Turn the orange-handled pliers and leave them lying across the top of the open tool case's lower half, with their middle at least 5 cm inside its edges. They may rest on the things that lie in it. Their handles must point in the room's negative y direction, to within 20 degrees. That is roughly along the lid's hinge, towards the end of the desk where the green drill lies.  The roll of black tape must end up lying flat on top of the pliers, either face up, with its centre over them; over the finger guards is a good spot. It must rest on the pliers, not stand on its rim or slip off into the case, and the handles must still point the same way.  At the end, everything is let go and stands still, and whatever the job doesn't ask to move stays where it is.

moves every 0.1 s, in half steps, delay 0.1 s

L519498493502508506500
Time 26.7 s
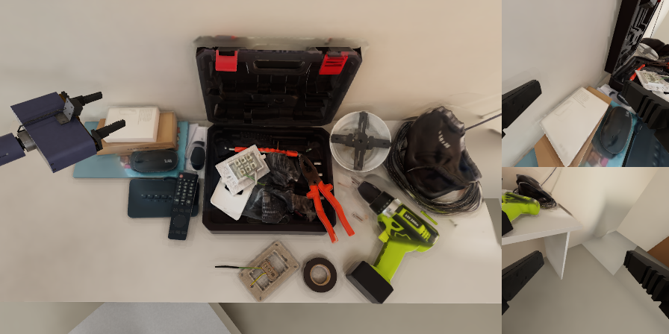C569 R582653186571535560570470435082e477636073 L428644340571534562565501424082e312627235

R501492504 L537496482504518514500
R501492504 L565492470508530521500
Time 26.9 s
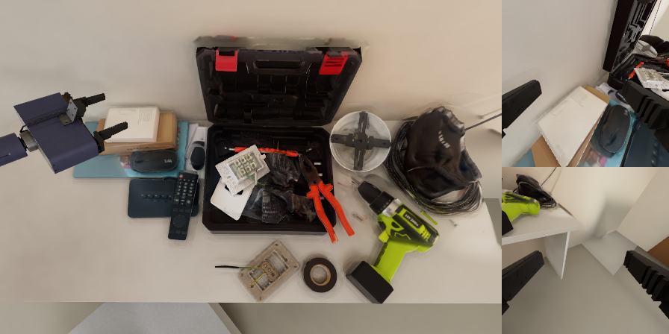C569 R582653186571536560570470435082e477636073 L432644338573537558561504421082e311629243

R501496502 L585488463511538526500
R501496502 L597484460512544530500
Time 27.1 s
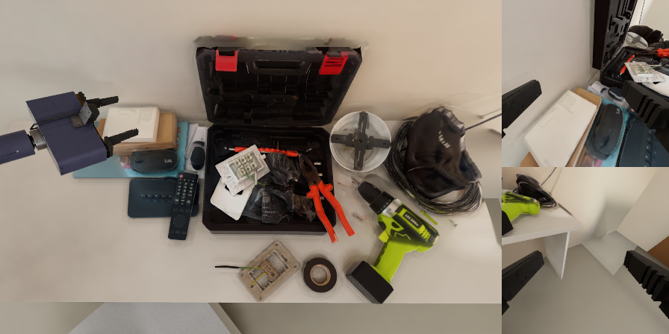C569 R582653186571536560570470435082e477636073 L441644334577543548548512413082e311633259

R501496502 L602486456513548532500
L605484458515548531500
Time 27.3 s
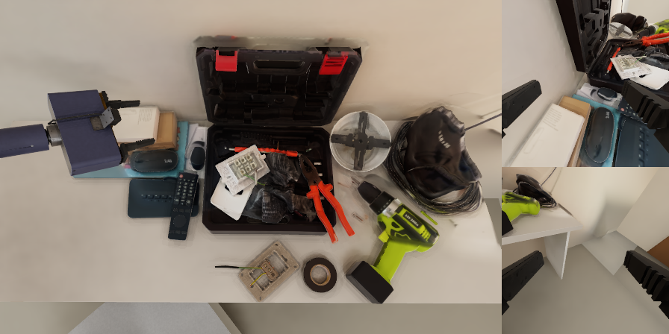C569 R582653186571536560570470435082e477636073 L450643330578549539534518408082e315635274

L604482464514546529500
L609484465512546530500
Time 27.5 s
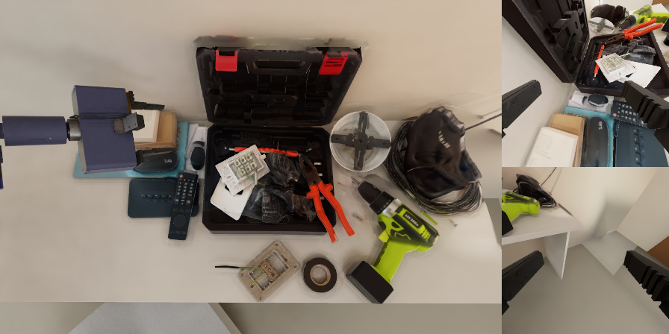C569 R582653186571536560570470435082e477636073 L461641325578556527514526404082e326637294

L611488464513546532500
L613488466512546530500
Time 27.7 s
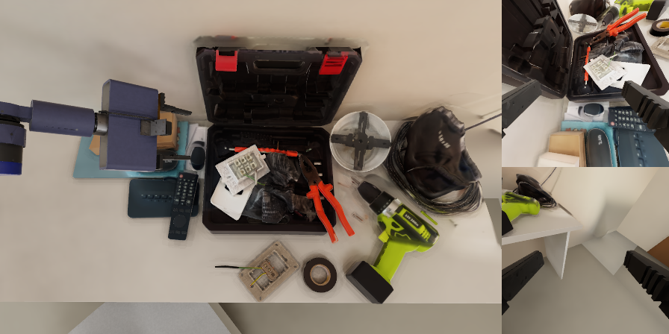C569 R582653186571536560570470435082e477636073 L473641321574565516493530405082e342635310

L615490467512546530500
L617494471512546530500
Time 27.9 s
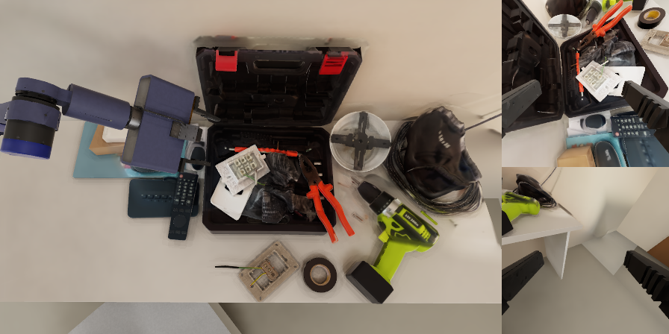C569 R582653186571536560570470435082e477636073 L485641318568573506473532409082e361631320

L617496473510546530500
L615498474510546530500
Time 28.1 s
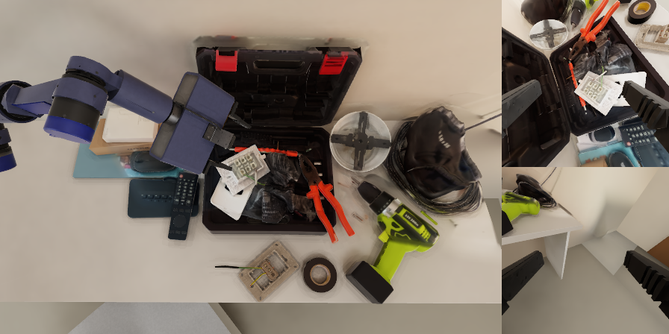C569 R582653186571536560570470435082e477636073 L501641314556583496449531420082e384622327

L616500476512544528500
L612506477512542528500
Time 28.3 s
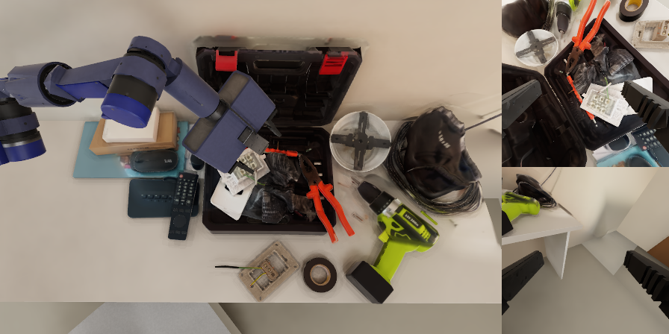C569 R582653186571536560570470435082e477636073 L511642313548587492436528428082e397616328

L605510476510544528500
L578522481509538527500
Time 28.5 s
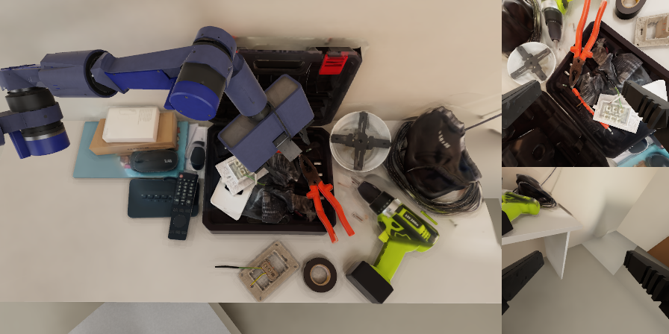C569 R582653186571536560570470435082e477636073 L523644311537592488423523441082e414605325

L552534486508530523500
L525534491506520515500
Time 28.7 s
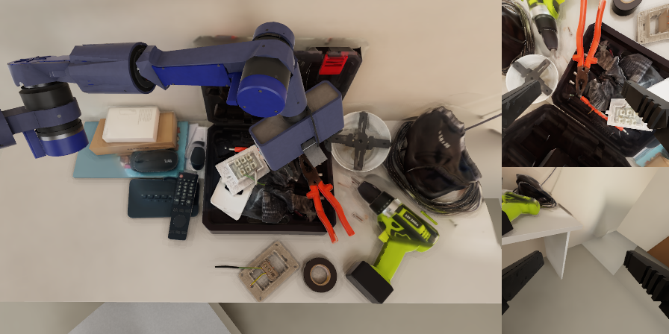C569 R582653186571536560570470435082e477636073 L530646310526596487413517453082e426596320

L507526494504512507500
L499516496501508504500
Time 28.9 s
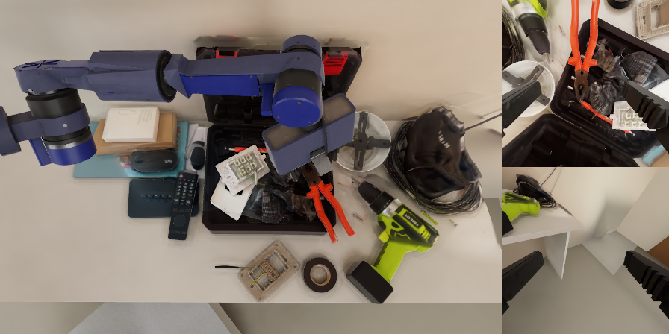C569 R582653186571536560570470435082e477636073 L533650308521597487410514459082e431593316

L497506497
L497504497
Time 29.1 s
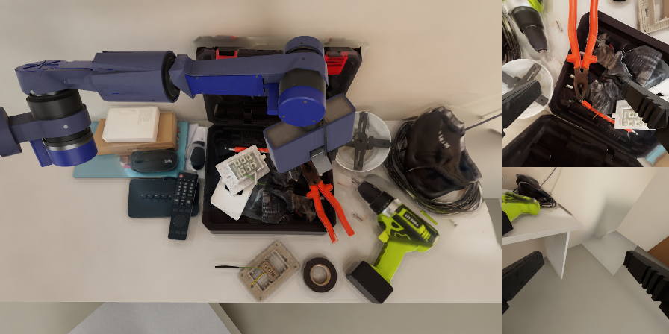C569 R582653186571536560570470435082e477636073 L532651309519597487409513460082e432592315

L495504497
L495504497
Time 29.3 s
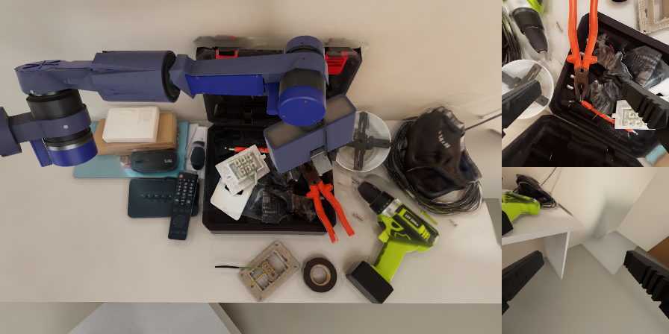C569 R582653186571536560570470435082e477636073 L532651309519597487409513460082e432592315

L497504497
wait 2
L502518499499500498488
L508536498499502498488
L509552496501504498478
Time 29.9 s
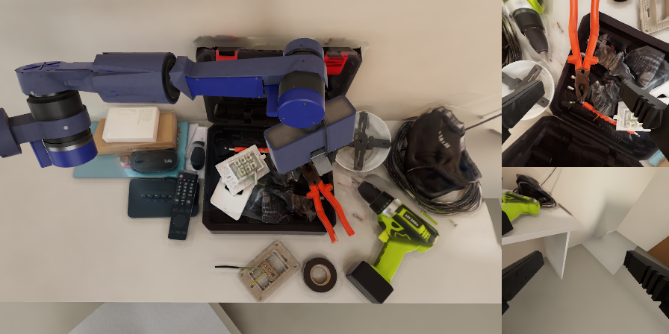C569 R582653186571536560570470435082e477636073 L533654309520597487409514462072e432593314

L513558493501504496482
L511558495499502496484
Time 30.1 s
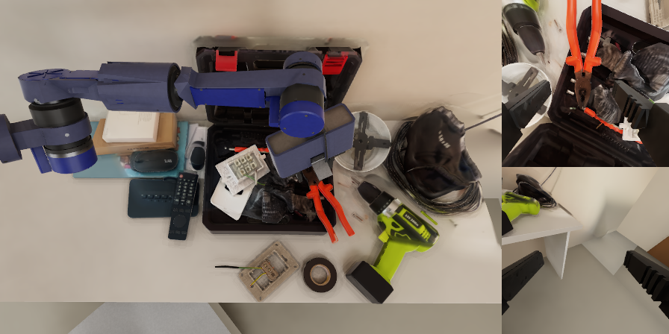C569 R582653186571536560570470435082e477636073 L535659308522597487409516463059e432595313

L508552498499502498490
L506544498500502500494
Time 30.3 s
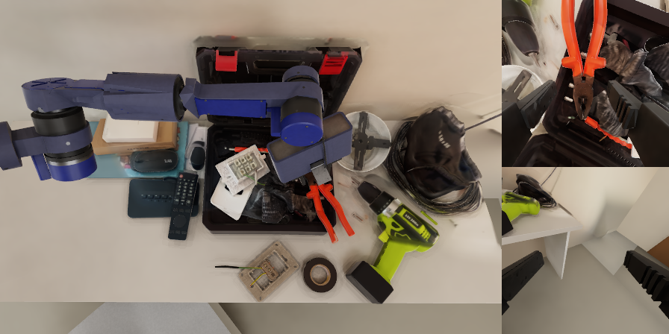C569 R582653186571536560570470435082e477636073 L536665308523596487408517464050e432597310

L506538498
L506530498
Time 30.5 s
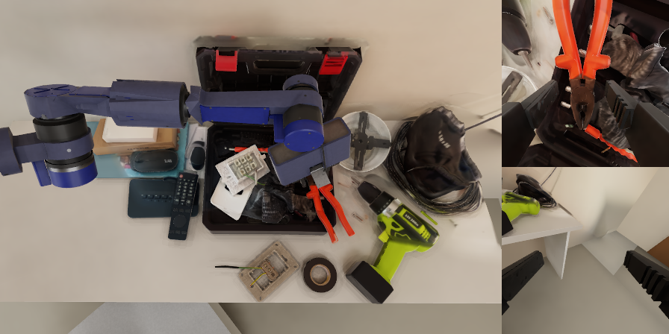C569 R582653186571536560570470435082e477636073 L536669308523596487408517464047e433597308

L504524499
L502516499
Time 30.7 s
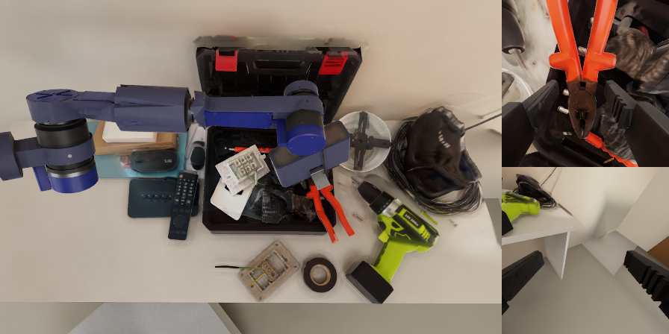C569 R582653186571536560570470435082e477636073 L537672309523597487408517464046e434597306

L501510498
L501504498
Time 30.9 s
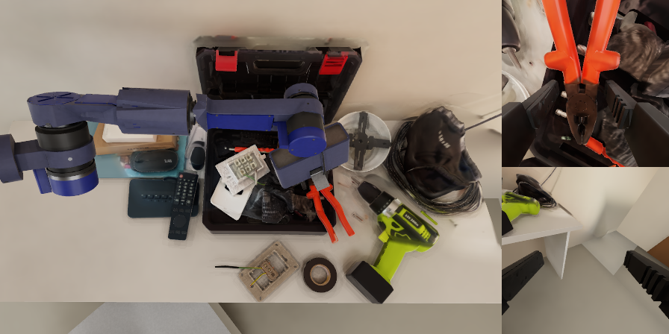C569 R582653186571536560570470435082e477636073 L537674309523597487408517464046e434597305

hold
hold
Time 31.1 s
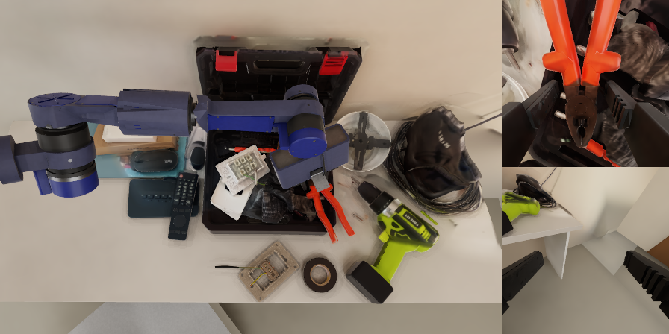C569 R582653186571536560570470435082e477636073 L537674308523597487408517464046e435597305

hold
L500500500500500500460
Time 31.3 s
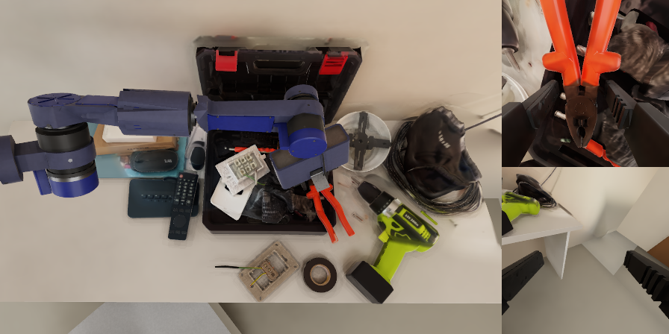C569 R582653186571536560570470435082e477636073 L537674308523597487408517464046e435597305

L500500500500500500460
L500500500500500500468
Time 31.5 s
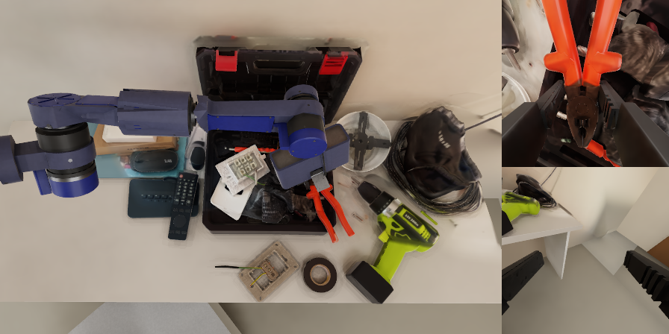C569 R582653186571536560570470435082e477636073 L537674308523596487408517464032e435597305

L500500500500500500468
L500500500500500500468
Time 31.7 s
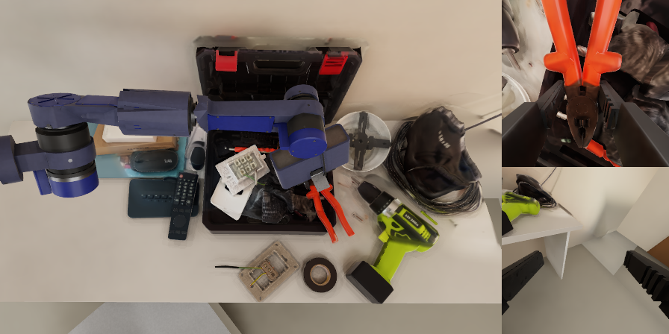C569 R582653186571536560570470435082e477636073 L537674308523596487408517464032e435597305

L500488500500496500490
L500476500500492500490
L495462503501482502490
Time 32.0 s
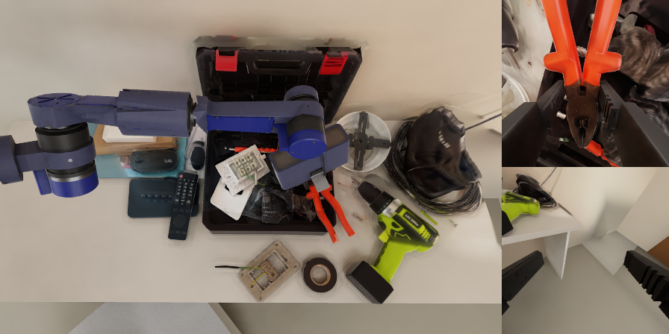C569 R582653186571536560570470435082e477636073 L537674307522597487409516462032e434598306

L491452506501470504490
L482464509501464504490
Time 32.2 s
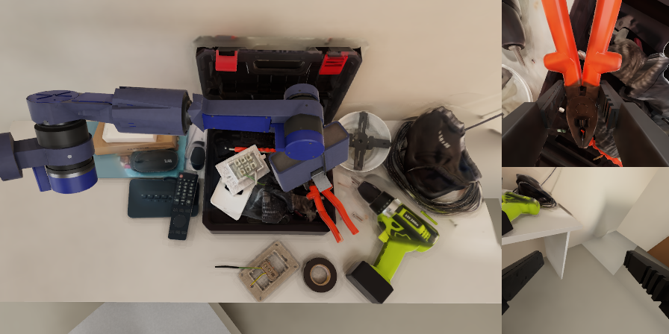C569 R582653186571536560570470435082e477636073 L536669307522597489413514453032e433598307

L476478511501458504490
L472488512502456506490
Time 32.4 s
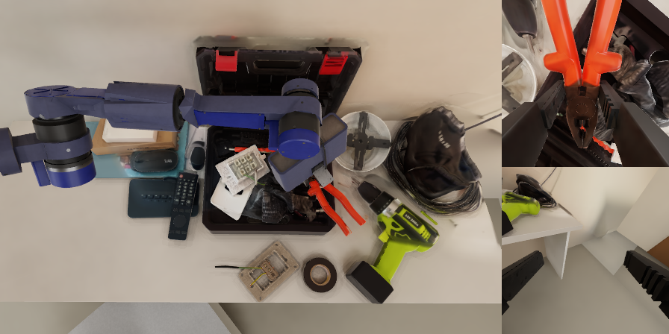C569 R582653186571536560570470435082e477636073 L534665309522597493421514440032e431599310

L470494512502456506490
L470496512501456504490
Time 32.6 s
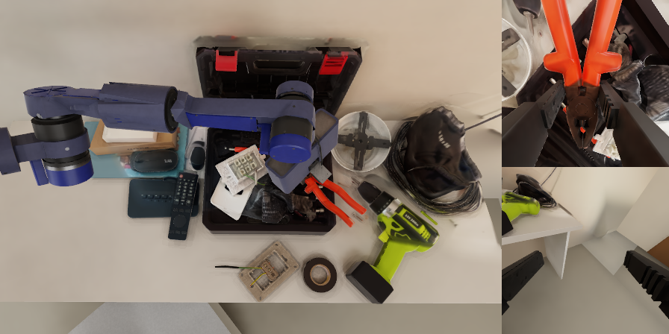C569 R582653186571536560570470435082e477636073 L531664310520598497432512427032e429601311

L470496510501456504490
L472500510502456506490
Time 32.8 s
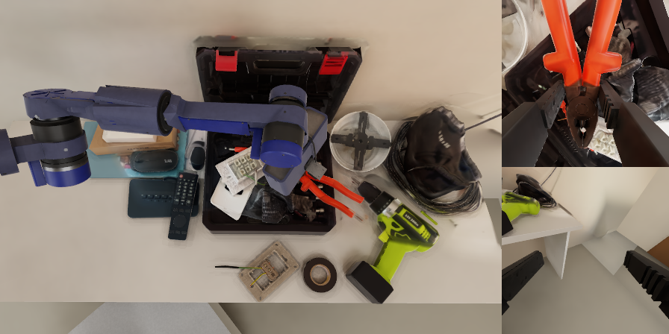C569 R582653186571536560570470435082e477636073 L527664311519598501446511416032e427603311

L472504510500456506490
L477516508499464504490
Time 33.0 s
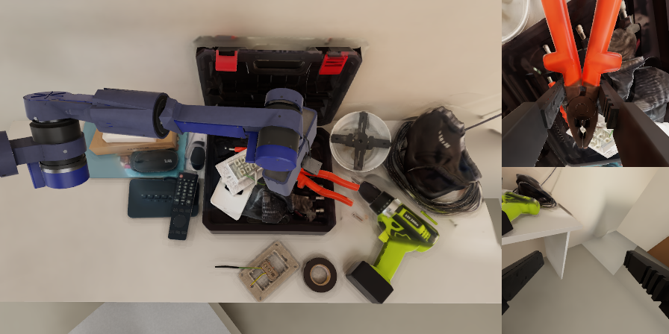C569 R582653186571536560570470435082e477636073 L524664312516599504462510408032e426605311

L483526507501470504490
L490528503501482502490
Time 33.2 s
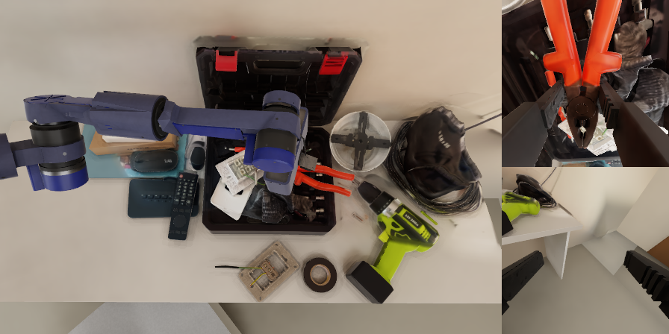C569 R582653186571536560570470435082e477636073 L522666314514599506474510404032e425606310

L498526501500492500490
L500522500
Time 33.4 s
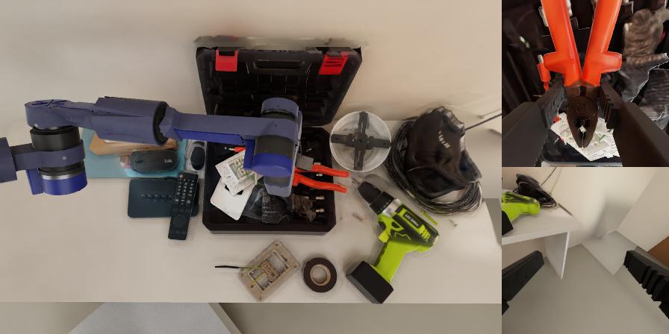C569 R582653186571536560570470435082e477636073 L520670314512599507480509402032e425608309

L502518499500496500490
L502512499
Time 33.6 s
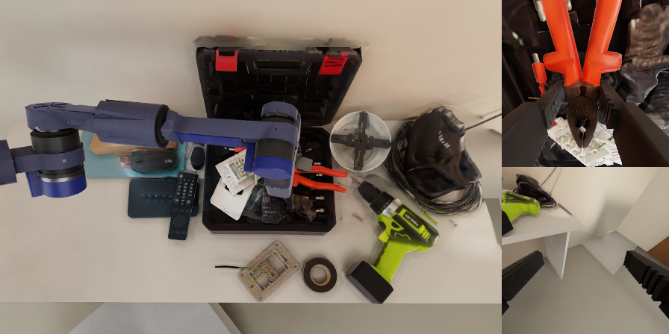C569 R582653186571536560570470435082e477636073 L521672314512599507481509402032e425608309

L500508500
hold
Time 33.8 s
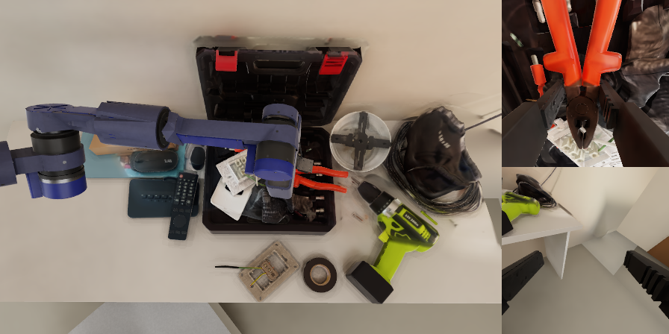C569 R582653186571536560570470435082e477636073 L521672314513599507482509402032e425608308

hold
hold
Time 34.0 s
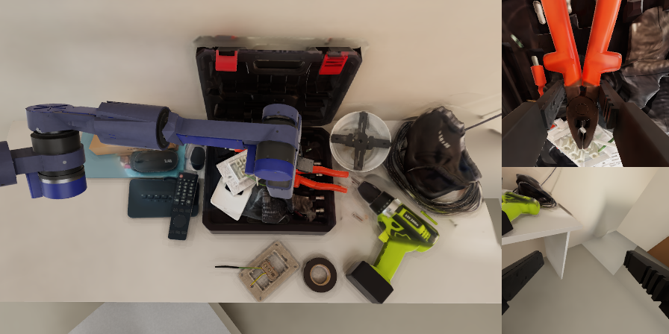C569 R582653186571536560570470435082e477636073 L521672314513599507482509402032e425608308

hold
L500500500500498500514
L500500500500498500514
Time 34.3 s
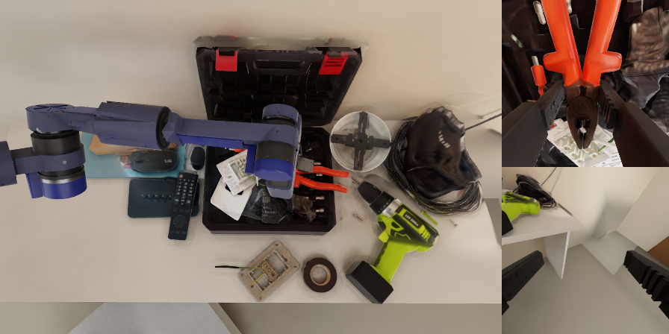C569 R582653186571536560570470435082e477636073 L521672314513599507482509402034e425608308

L500500500500500500510
hold
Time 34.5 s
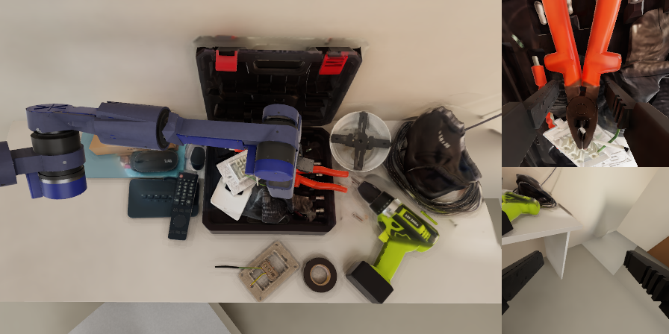C569 R582653186571536560570470435082e477636073 L521672314513599507483510402045e425608308

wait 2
L498482499
L495468497
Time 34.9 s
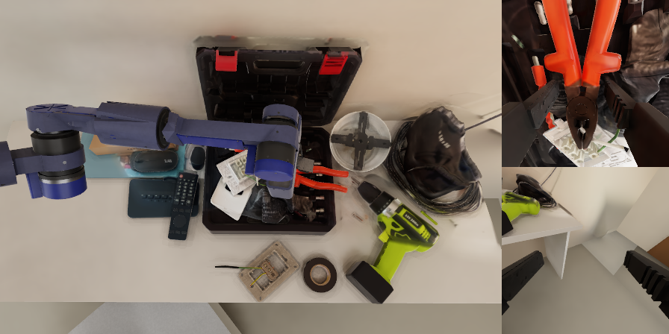C569 R582653186571536560570470435082e477636073 L521672314513599507483509402045e425608308

L494444491
L494424485
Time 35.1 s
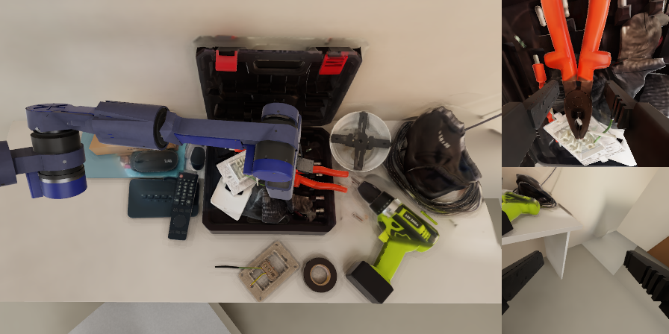C569 R582653186571536560570470435082e477636073 L521668312513599507482509402045e425608309

L503436450498500499500
L512454414495500497500
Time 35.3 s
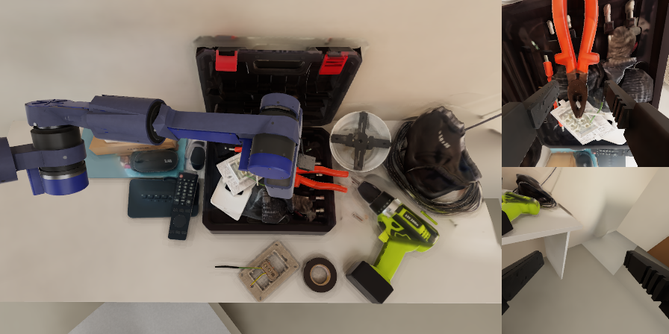C569 R582653186571536560570470435082e477636073 L520660310513599507483509402045e426607309

L518476398495502495500
L522494395495502495500
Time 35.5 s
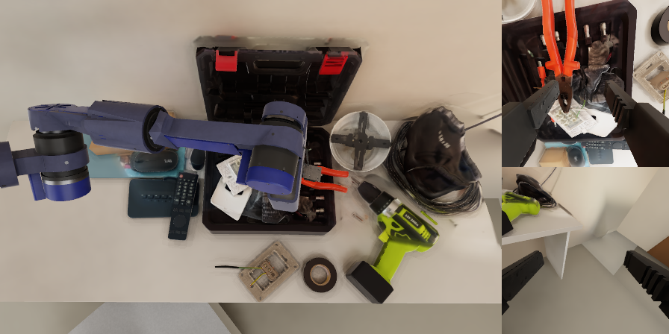C569 R582653186571536560570470435082e477636073 L522655300514599505483508402045e428606306

L521500391493502496500
L521498391493500496500
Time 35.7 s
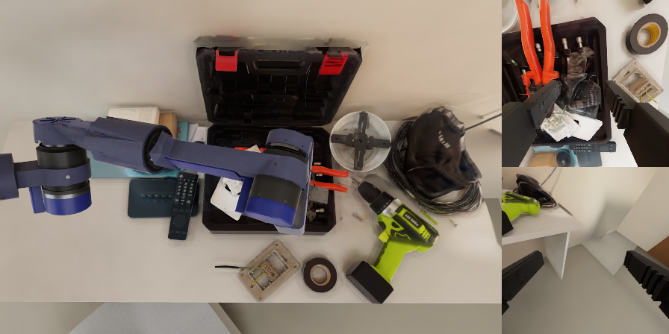C569 R582653186571536560570470435082e477636073 L524655289516599503483506402045e430607300

L521498393495500497500
L523500392495502497500
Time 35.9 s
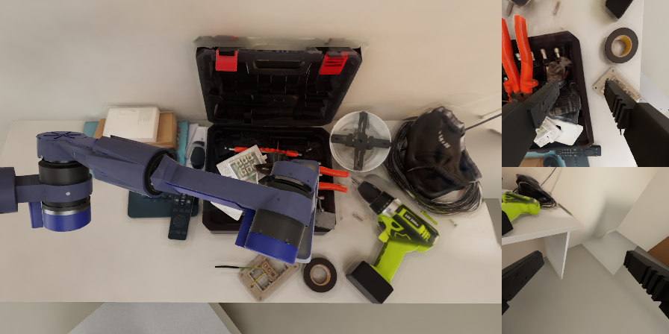C569 R582653186571536560570470435082e477636073 L527654277518598500483503401045e432608294

L524508394495502495500
L525518398495500495500
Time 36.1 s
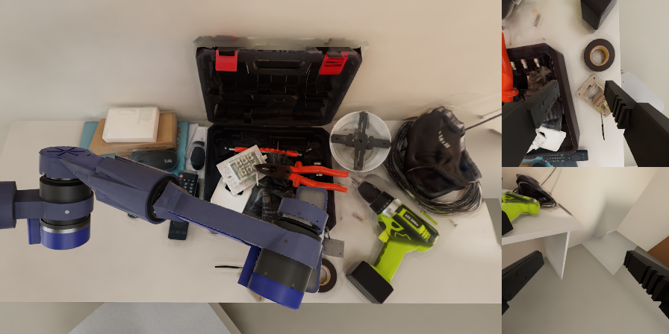C569 R582653186571536560570470435082e477636073 L529654265519598498483502402045e435607287

L521540432
L516556465e504498482
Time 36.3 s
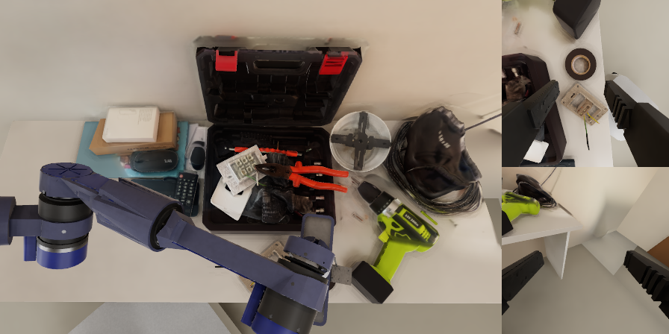C569 R582653186571536560570470435082e477636073 L532657255521598497483500402045e436607282

L509546487e502496499
L508530498
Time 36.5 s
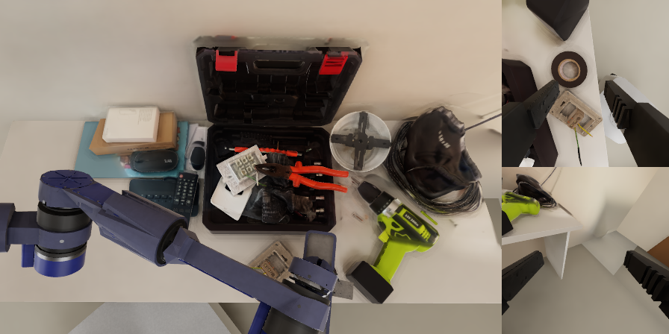C569 R582653186571536560570470435082e477636073 L533663251521598496482500402045e436607279

L504514499
hold
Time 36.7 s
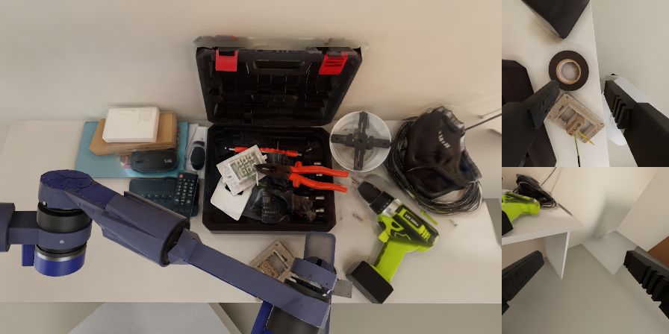C569 R582653186571536560570470435082e477636073 L534667253520598497483500401045e436607279

hold
hold
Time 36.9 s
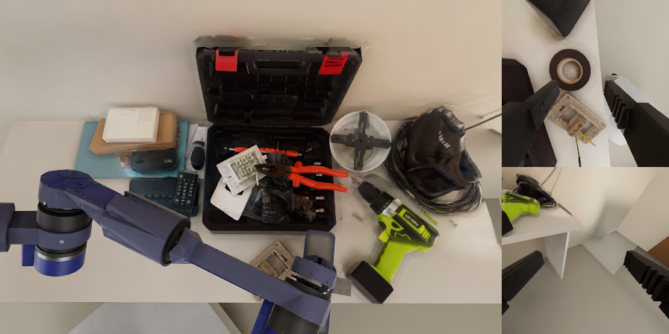C569 R582653186571536560570470435082e477636073 L534667253520598497483500401045e436607279

L503518497
L509534496
L511540495
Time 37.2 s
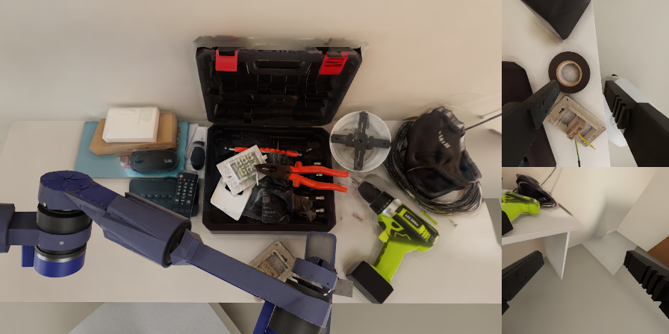C569 R582653186571536560570470435082e477636073 L535668252521598497483500401045e436607278

L511546493
L509544496
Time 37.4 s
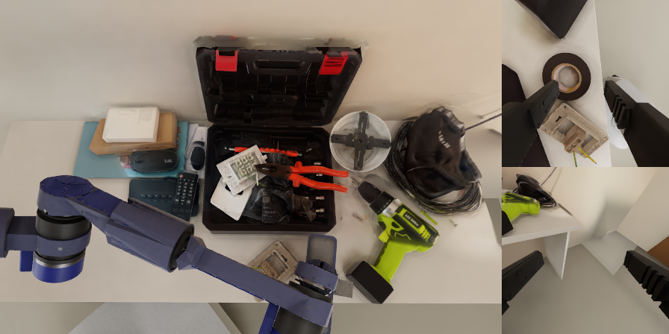C569 R582653186571536560570470435082e477636073 L536673252521598497483500401045e437607276

L507538496e505492495
L505530497e506492500
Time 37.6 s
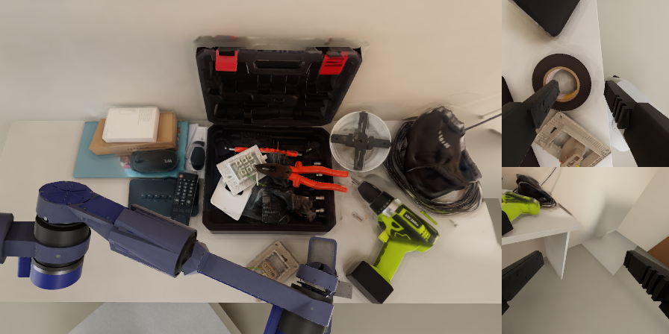C569 R582653186571536560570470435082e477636073 L537678251520598496483500401045e437606274

L504524501
L504516499
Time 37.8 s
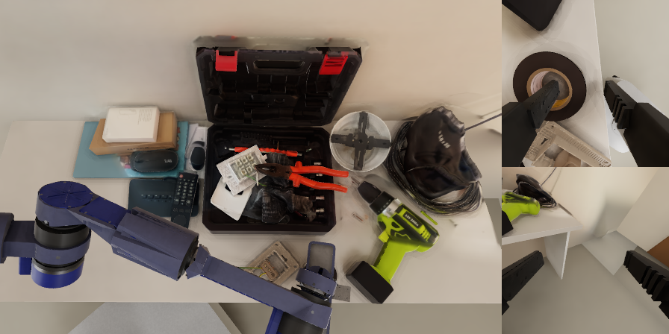C569 R582653186571536560570470435082e477636073 L537682251520598496483500401045e438605274

L501510498
L500504500
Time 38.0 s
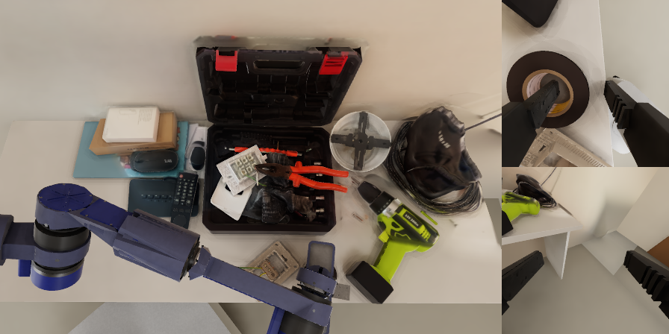C569 R582653186571536560570470435082e477636073 L538683251520598496483500401045e438605273

hold
hold
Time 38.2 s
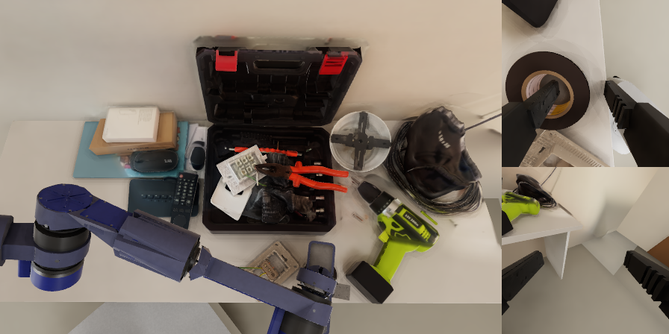C569 R582653186571536560570470435082e477636073 L538683251520598497483500401045e438605273

hold
L500500500498500501460
L500500500498500501460
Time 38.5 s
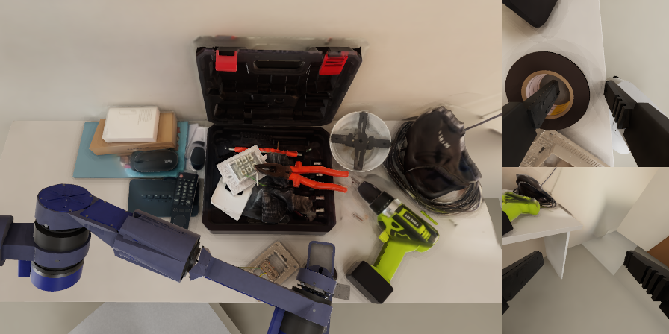C569 R582653186571536560570470435082e477636073 L538683251520598496483500401038e438605273

L500500500500500500468
L500500500500500500480
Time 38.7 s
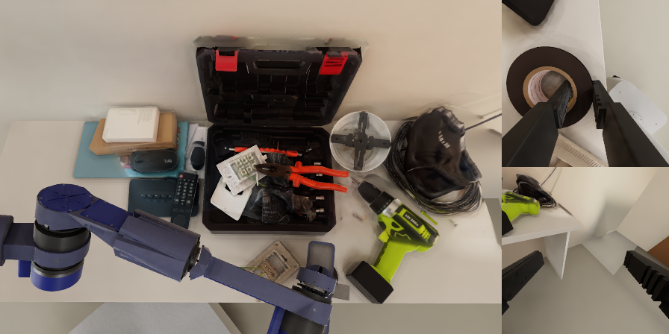C569 R582653186571536560570470435082e477636073 L537684251520598496483499401020e438605273

L500500500500500500481
L499500498500500500481
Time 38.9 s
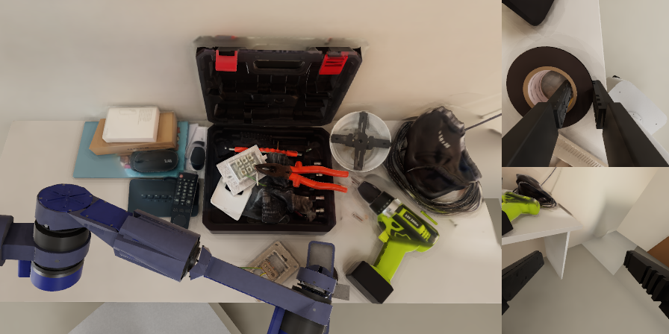C569 R582653186571536560570470435082e477636073 L537684251520598496483499401020e438605273

L500484500
L500466500
L502440499
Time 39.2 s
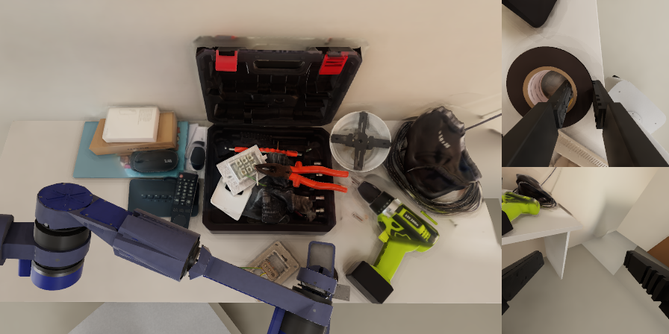C569 R582653186571536560570470435082e477636073 L537681250520598496483499402020e438605274

L502418501
L496410526
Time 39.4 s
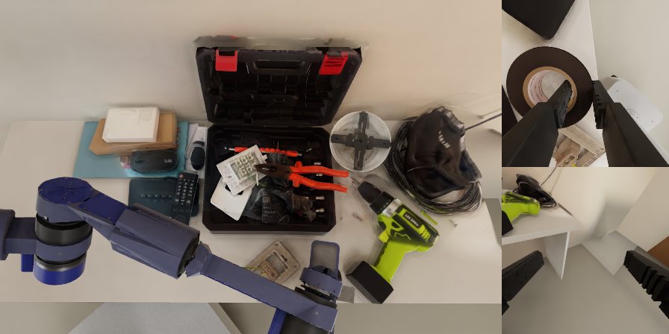C569 R582653186571536560570470435082e477636073 L538674250520598496483499402020e439604276

L491410546
L486444578e489492577
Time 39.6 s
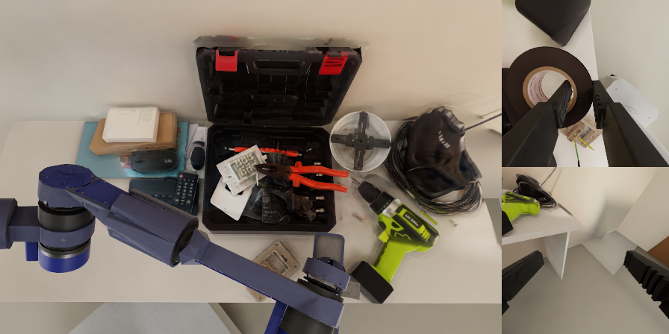C569 R582653186571536560570470435082e477636073 L537662255520598496482499402020e439602283

L481478600e478504582
L481492607
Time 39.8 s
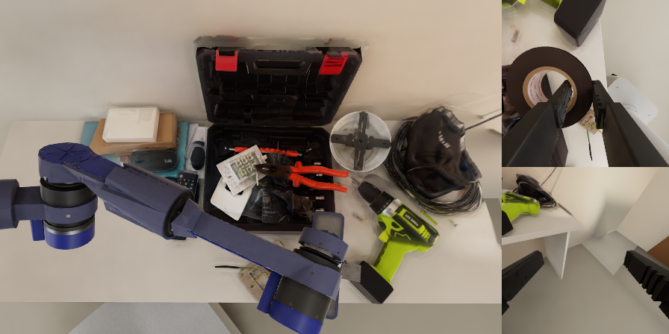C569 R582653186571536560570470435082e477636073 L535659262520598495482499402020e438601289

L481498598
L481500592
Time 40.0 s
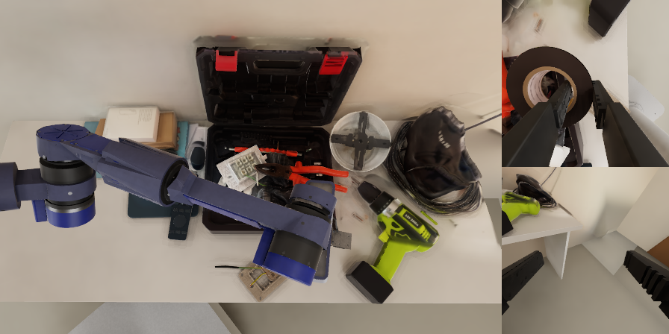C569 R582653186571536560570470435082e477636073 L533659273520598496483499402020e435602296

L481498586
L484498579
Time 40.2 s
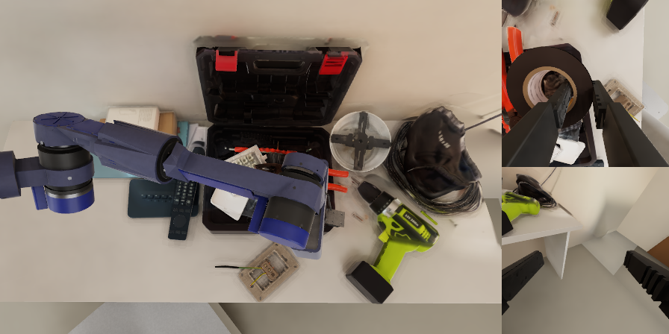C569 R582653186571536560570470435082e477636073 L531658283520598496482499402020e433603302

L484498573
L486502566
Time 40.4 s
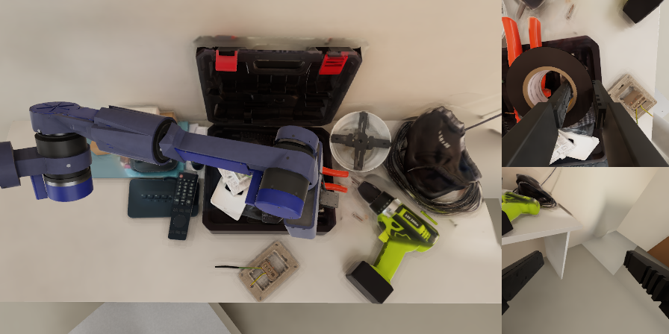C569 R582653186571536560570470435082e477636073 L530658291520598496483499402020e430603306

L487506561
L489514551
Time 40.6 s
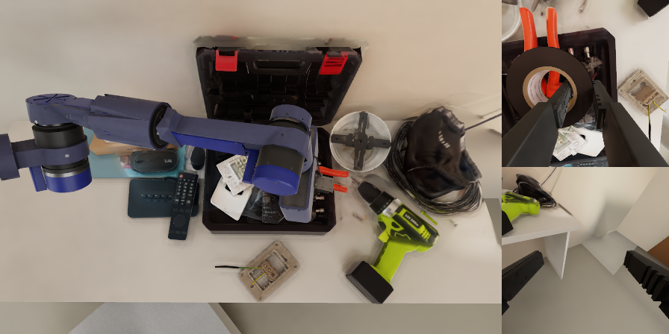C569 R582653186571536560570470435082e477636073 L528658298520598496482500402020e428603310

L492522541
L495528522e491516496
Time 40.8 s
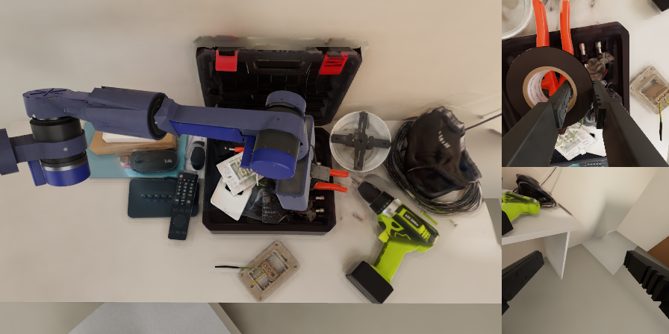C569 R582653186571536560570470435082e477636073 L527659303521598496482500402020e427603312

L498532507e493518489
L499530502
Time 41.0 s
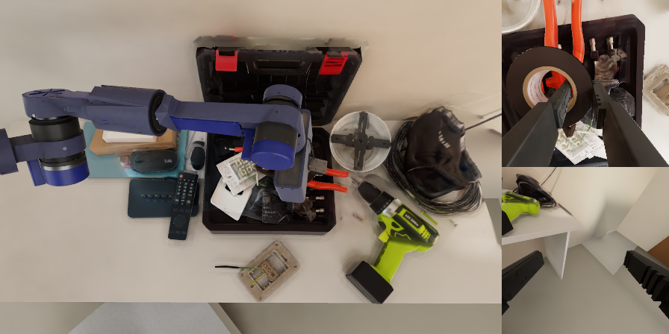C569 R582653186571536560570470435082e477636073 L527662306521598497483500401020e426605312

L500524500
L499516498
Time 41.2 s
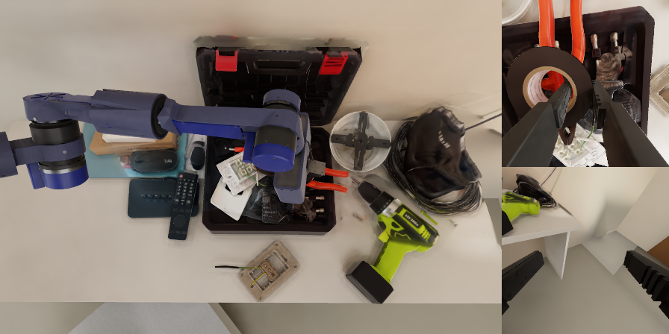C569 R582653186571536560570470435082e477636073 L527665306521598496483500401020e426606311

L500512500
L500506500
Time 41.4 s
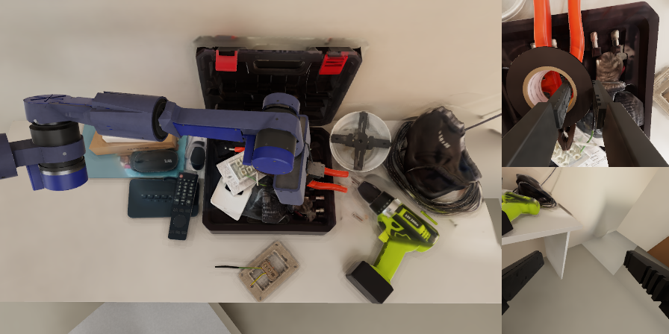C569 R582653186571536560570470435082e477636073 L527667306521598496483500401020e425606311

hold
hold
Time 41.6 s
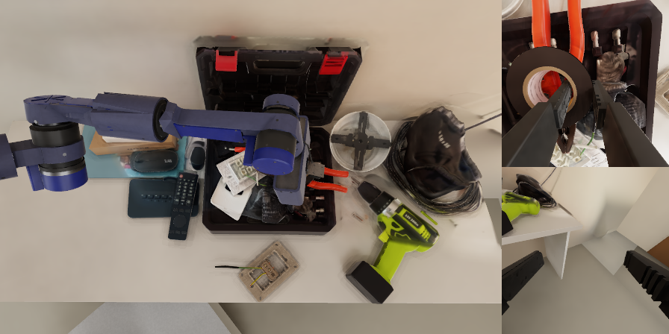C569 R582653186571536560570470435082e477636073 L527667306521598496483500401020e425606311

hold
L500500500500500500526
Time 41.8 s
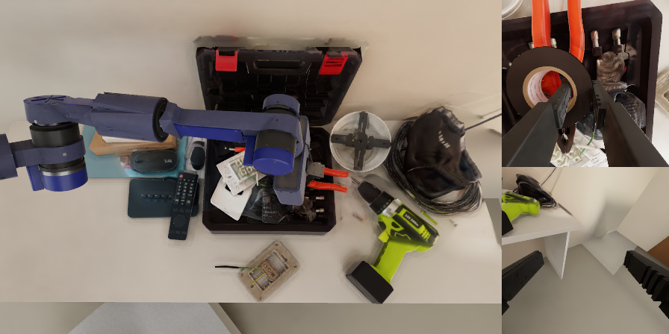C569 R582653186571536560570470435082e477636073 L527667306521598496483500401020e425606311

L500500500500500500526
L498500501500500500519
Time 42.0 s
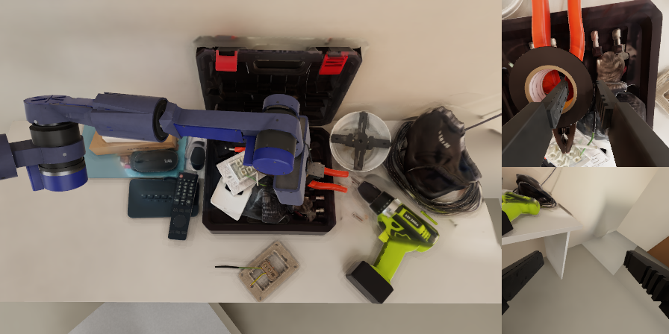C569 R582653186571536560570470435082e477636073 L527667306521598496483500401034e425606311

hold
hold
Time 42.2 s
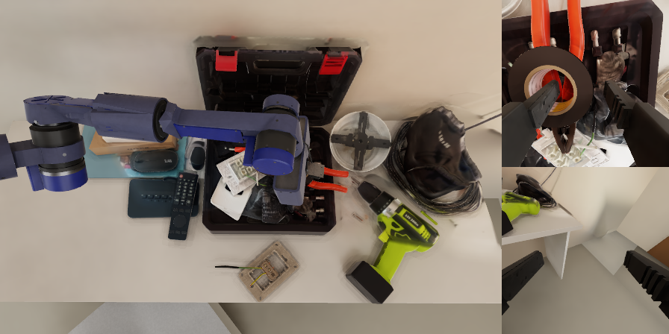C569 R582653186571536560570470435082e477636073 L527667306521598496483500401045e425606311

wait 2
L498490501
L496480501
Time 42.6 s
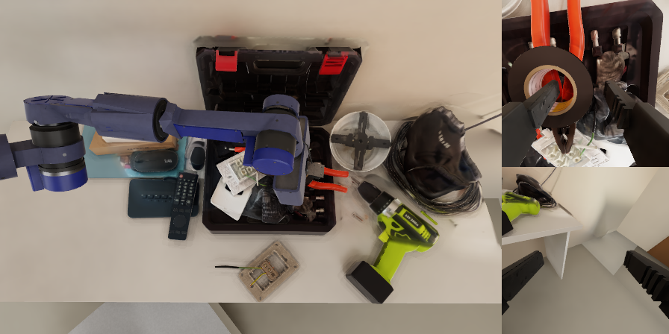C569 R582653186571536560570470435082e477636073 L527667306521598496483500401045e425606311

L492464502
L490450503
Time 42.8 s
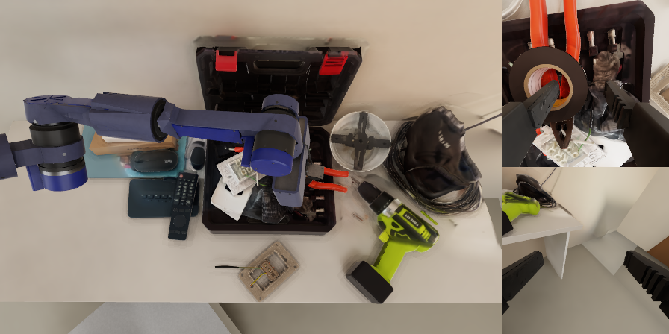C569 R582653186571536560570470435082e477636073 L526665305520598496482500402045e425606311

L487436499500500500509
L482426496500500500509
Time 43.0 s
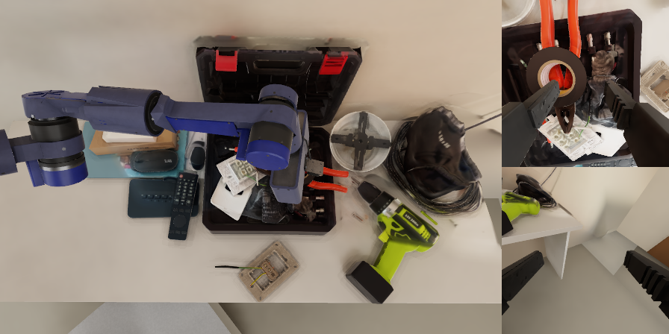C569 R582653186571536560570470435082e477636073 L525659305520598496483499402048e425605313

L483430492500500500523
L484438486500500500520
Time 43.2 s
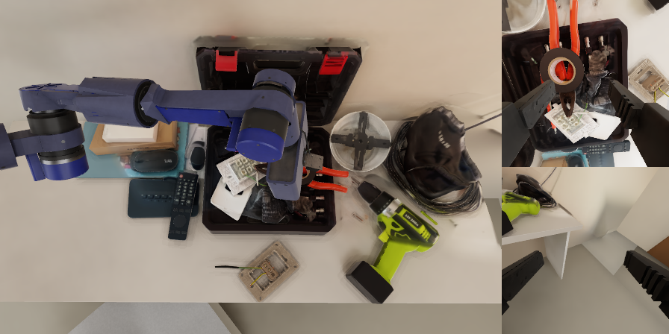C569 R582653186571536560570470435082e477636073 L523651305520598496483499402059e425603315

L489458489500500500516
L492474494499502498508
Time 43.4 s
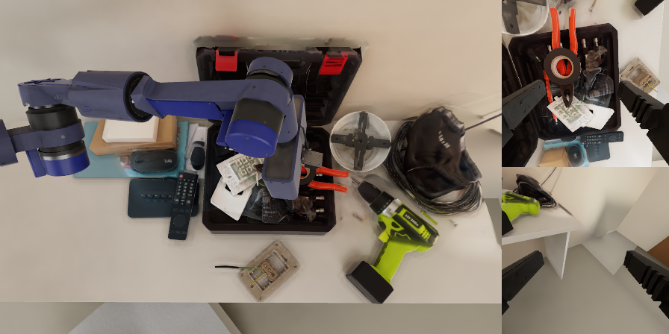C569 R582653186571536560570470435082e477636073 L521645303520598496482499402076e425602316

L495486497
hold
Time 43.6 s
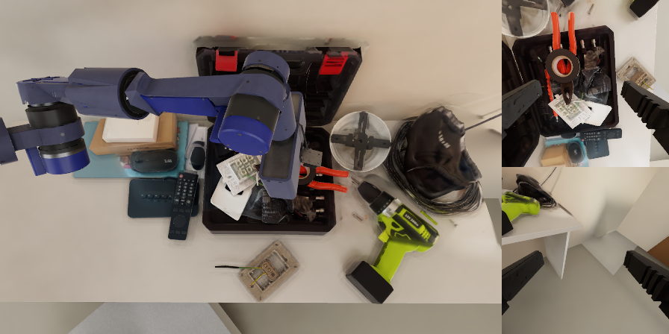C569 R582653186571536560570470435082e477636073 L521643303521598496482499402081e425602316

Le504504491
Le504504491
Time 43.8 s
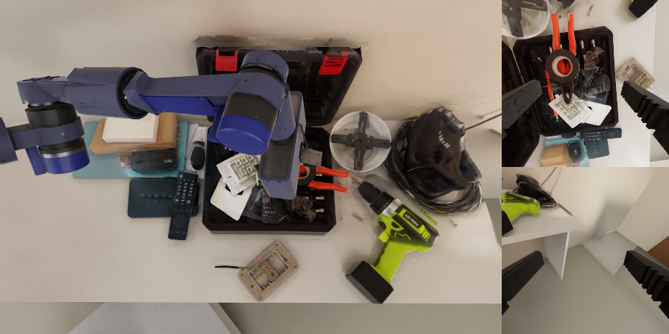C569 R582653186571536560570470435082e477636073 L521642303521598496482500402081e425602316

hold
hold
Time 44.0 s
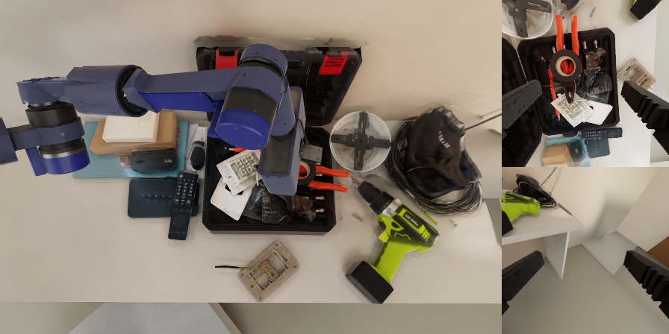C569 R582653186571536560570470435082e477636073 L521641304521598496482500402081e425602316

hold
hold
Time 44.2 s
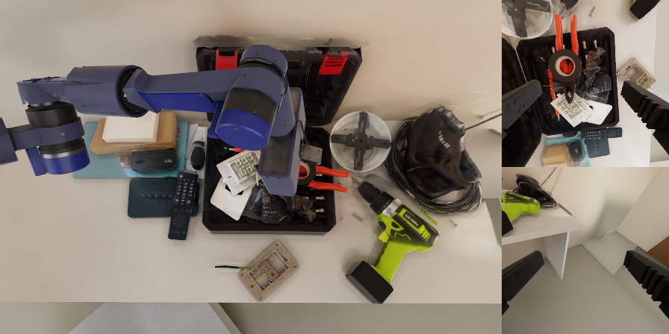C569 R582653186571536560570470435082e477636073 L521641304521598496482500402081e425602316

hold
hold
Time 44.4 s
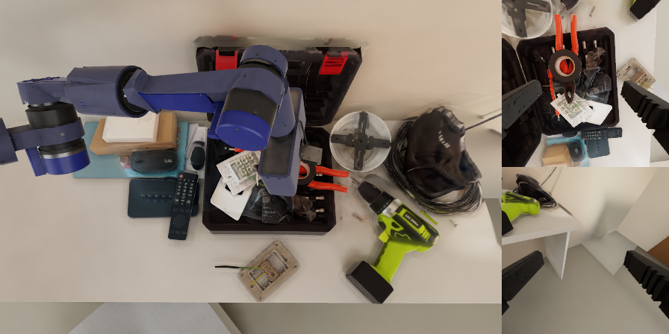C569 R582653186571536560570470435082e477636073 L521642304521598496482500402081e425602316

hold
hold
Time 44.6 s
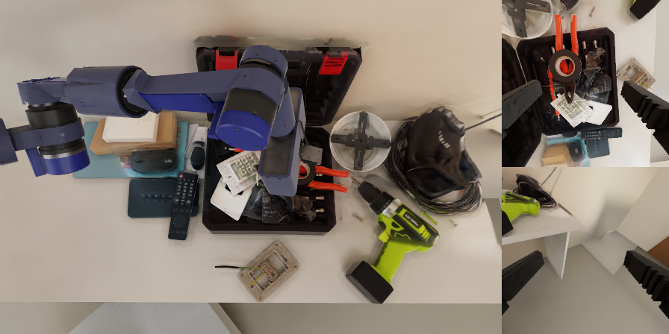C569 R582653186571536560570470435082e477636073 L521642304521598496482500402081e425602316

hold
hold
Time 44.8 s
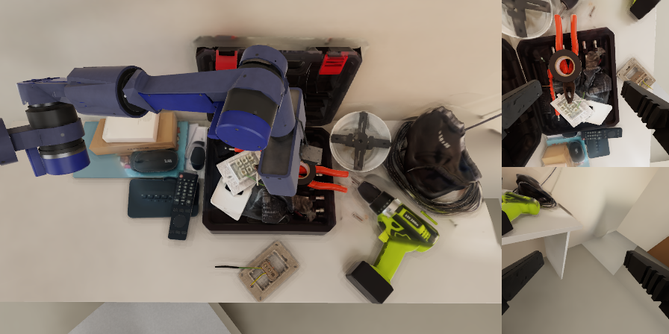C569 R582653186571536560570470435082e477636073 L521642304521598496482500402081e425602316

hold
hold
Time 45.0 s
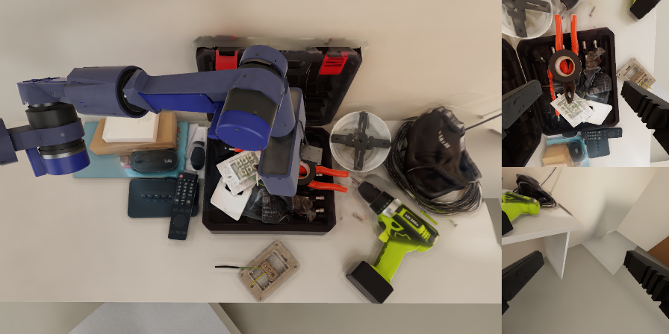C569 R582653186571536560570470435082e477636073 L521642304521598496482500402081e425602316

hold
hold
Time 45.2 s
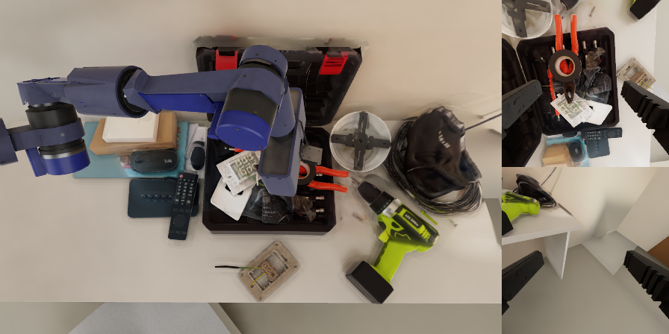C569 R582653186571536560570470435082e477636073 L521641304521598496482500402081e425602316

done
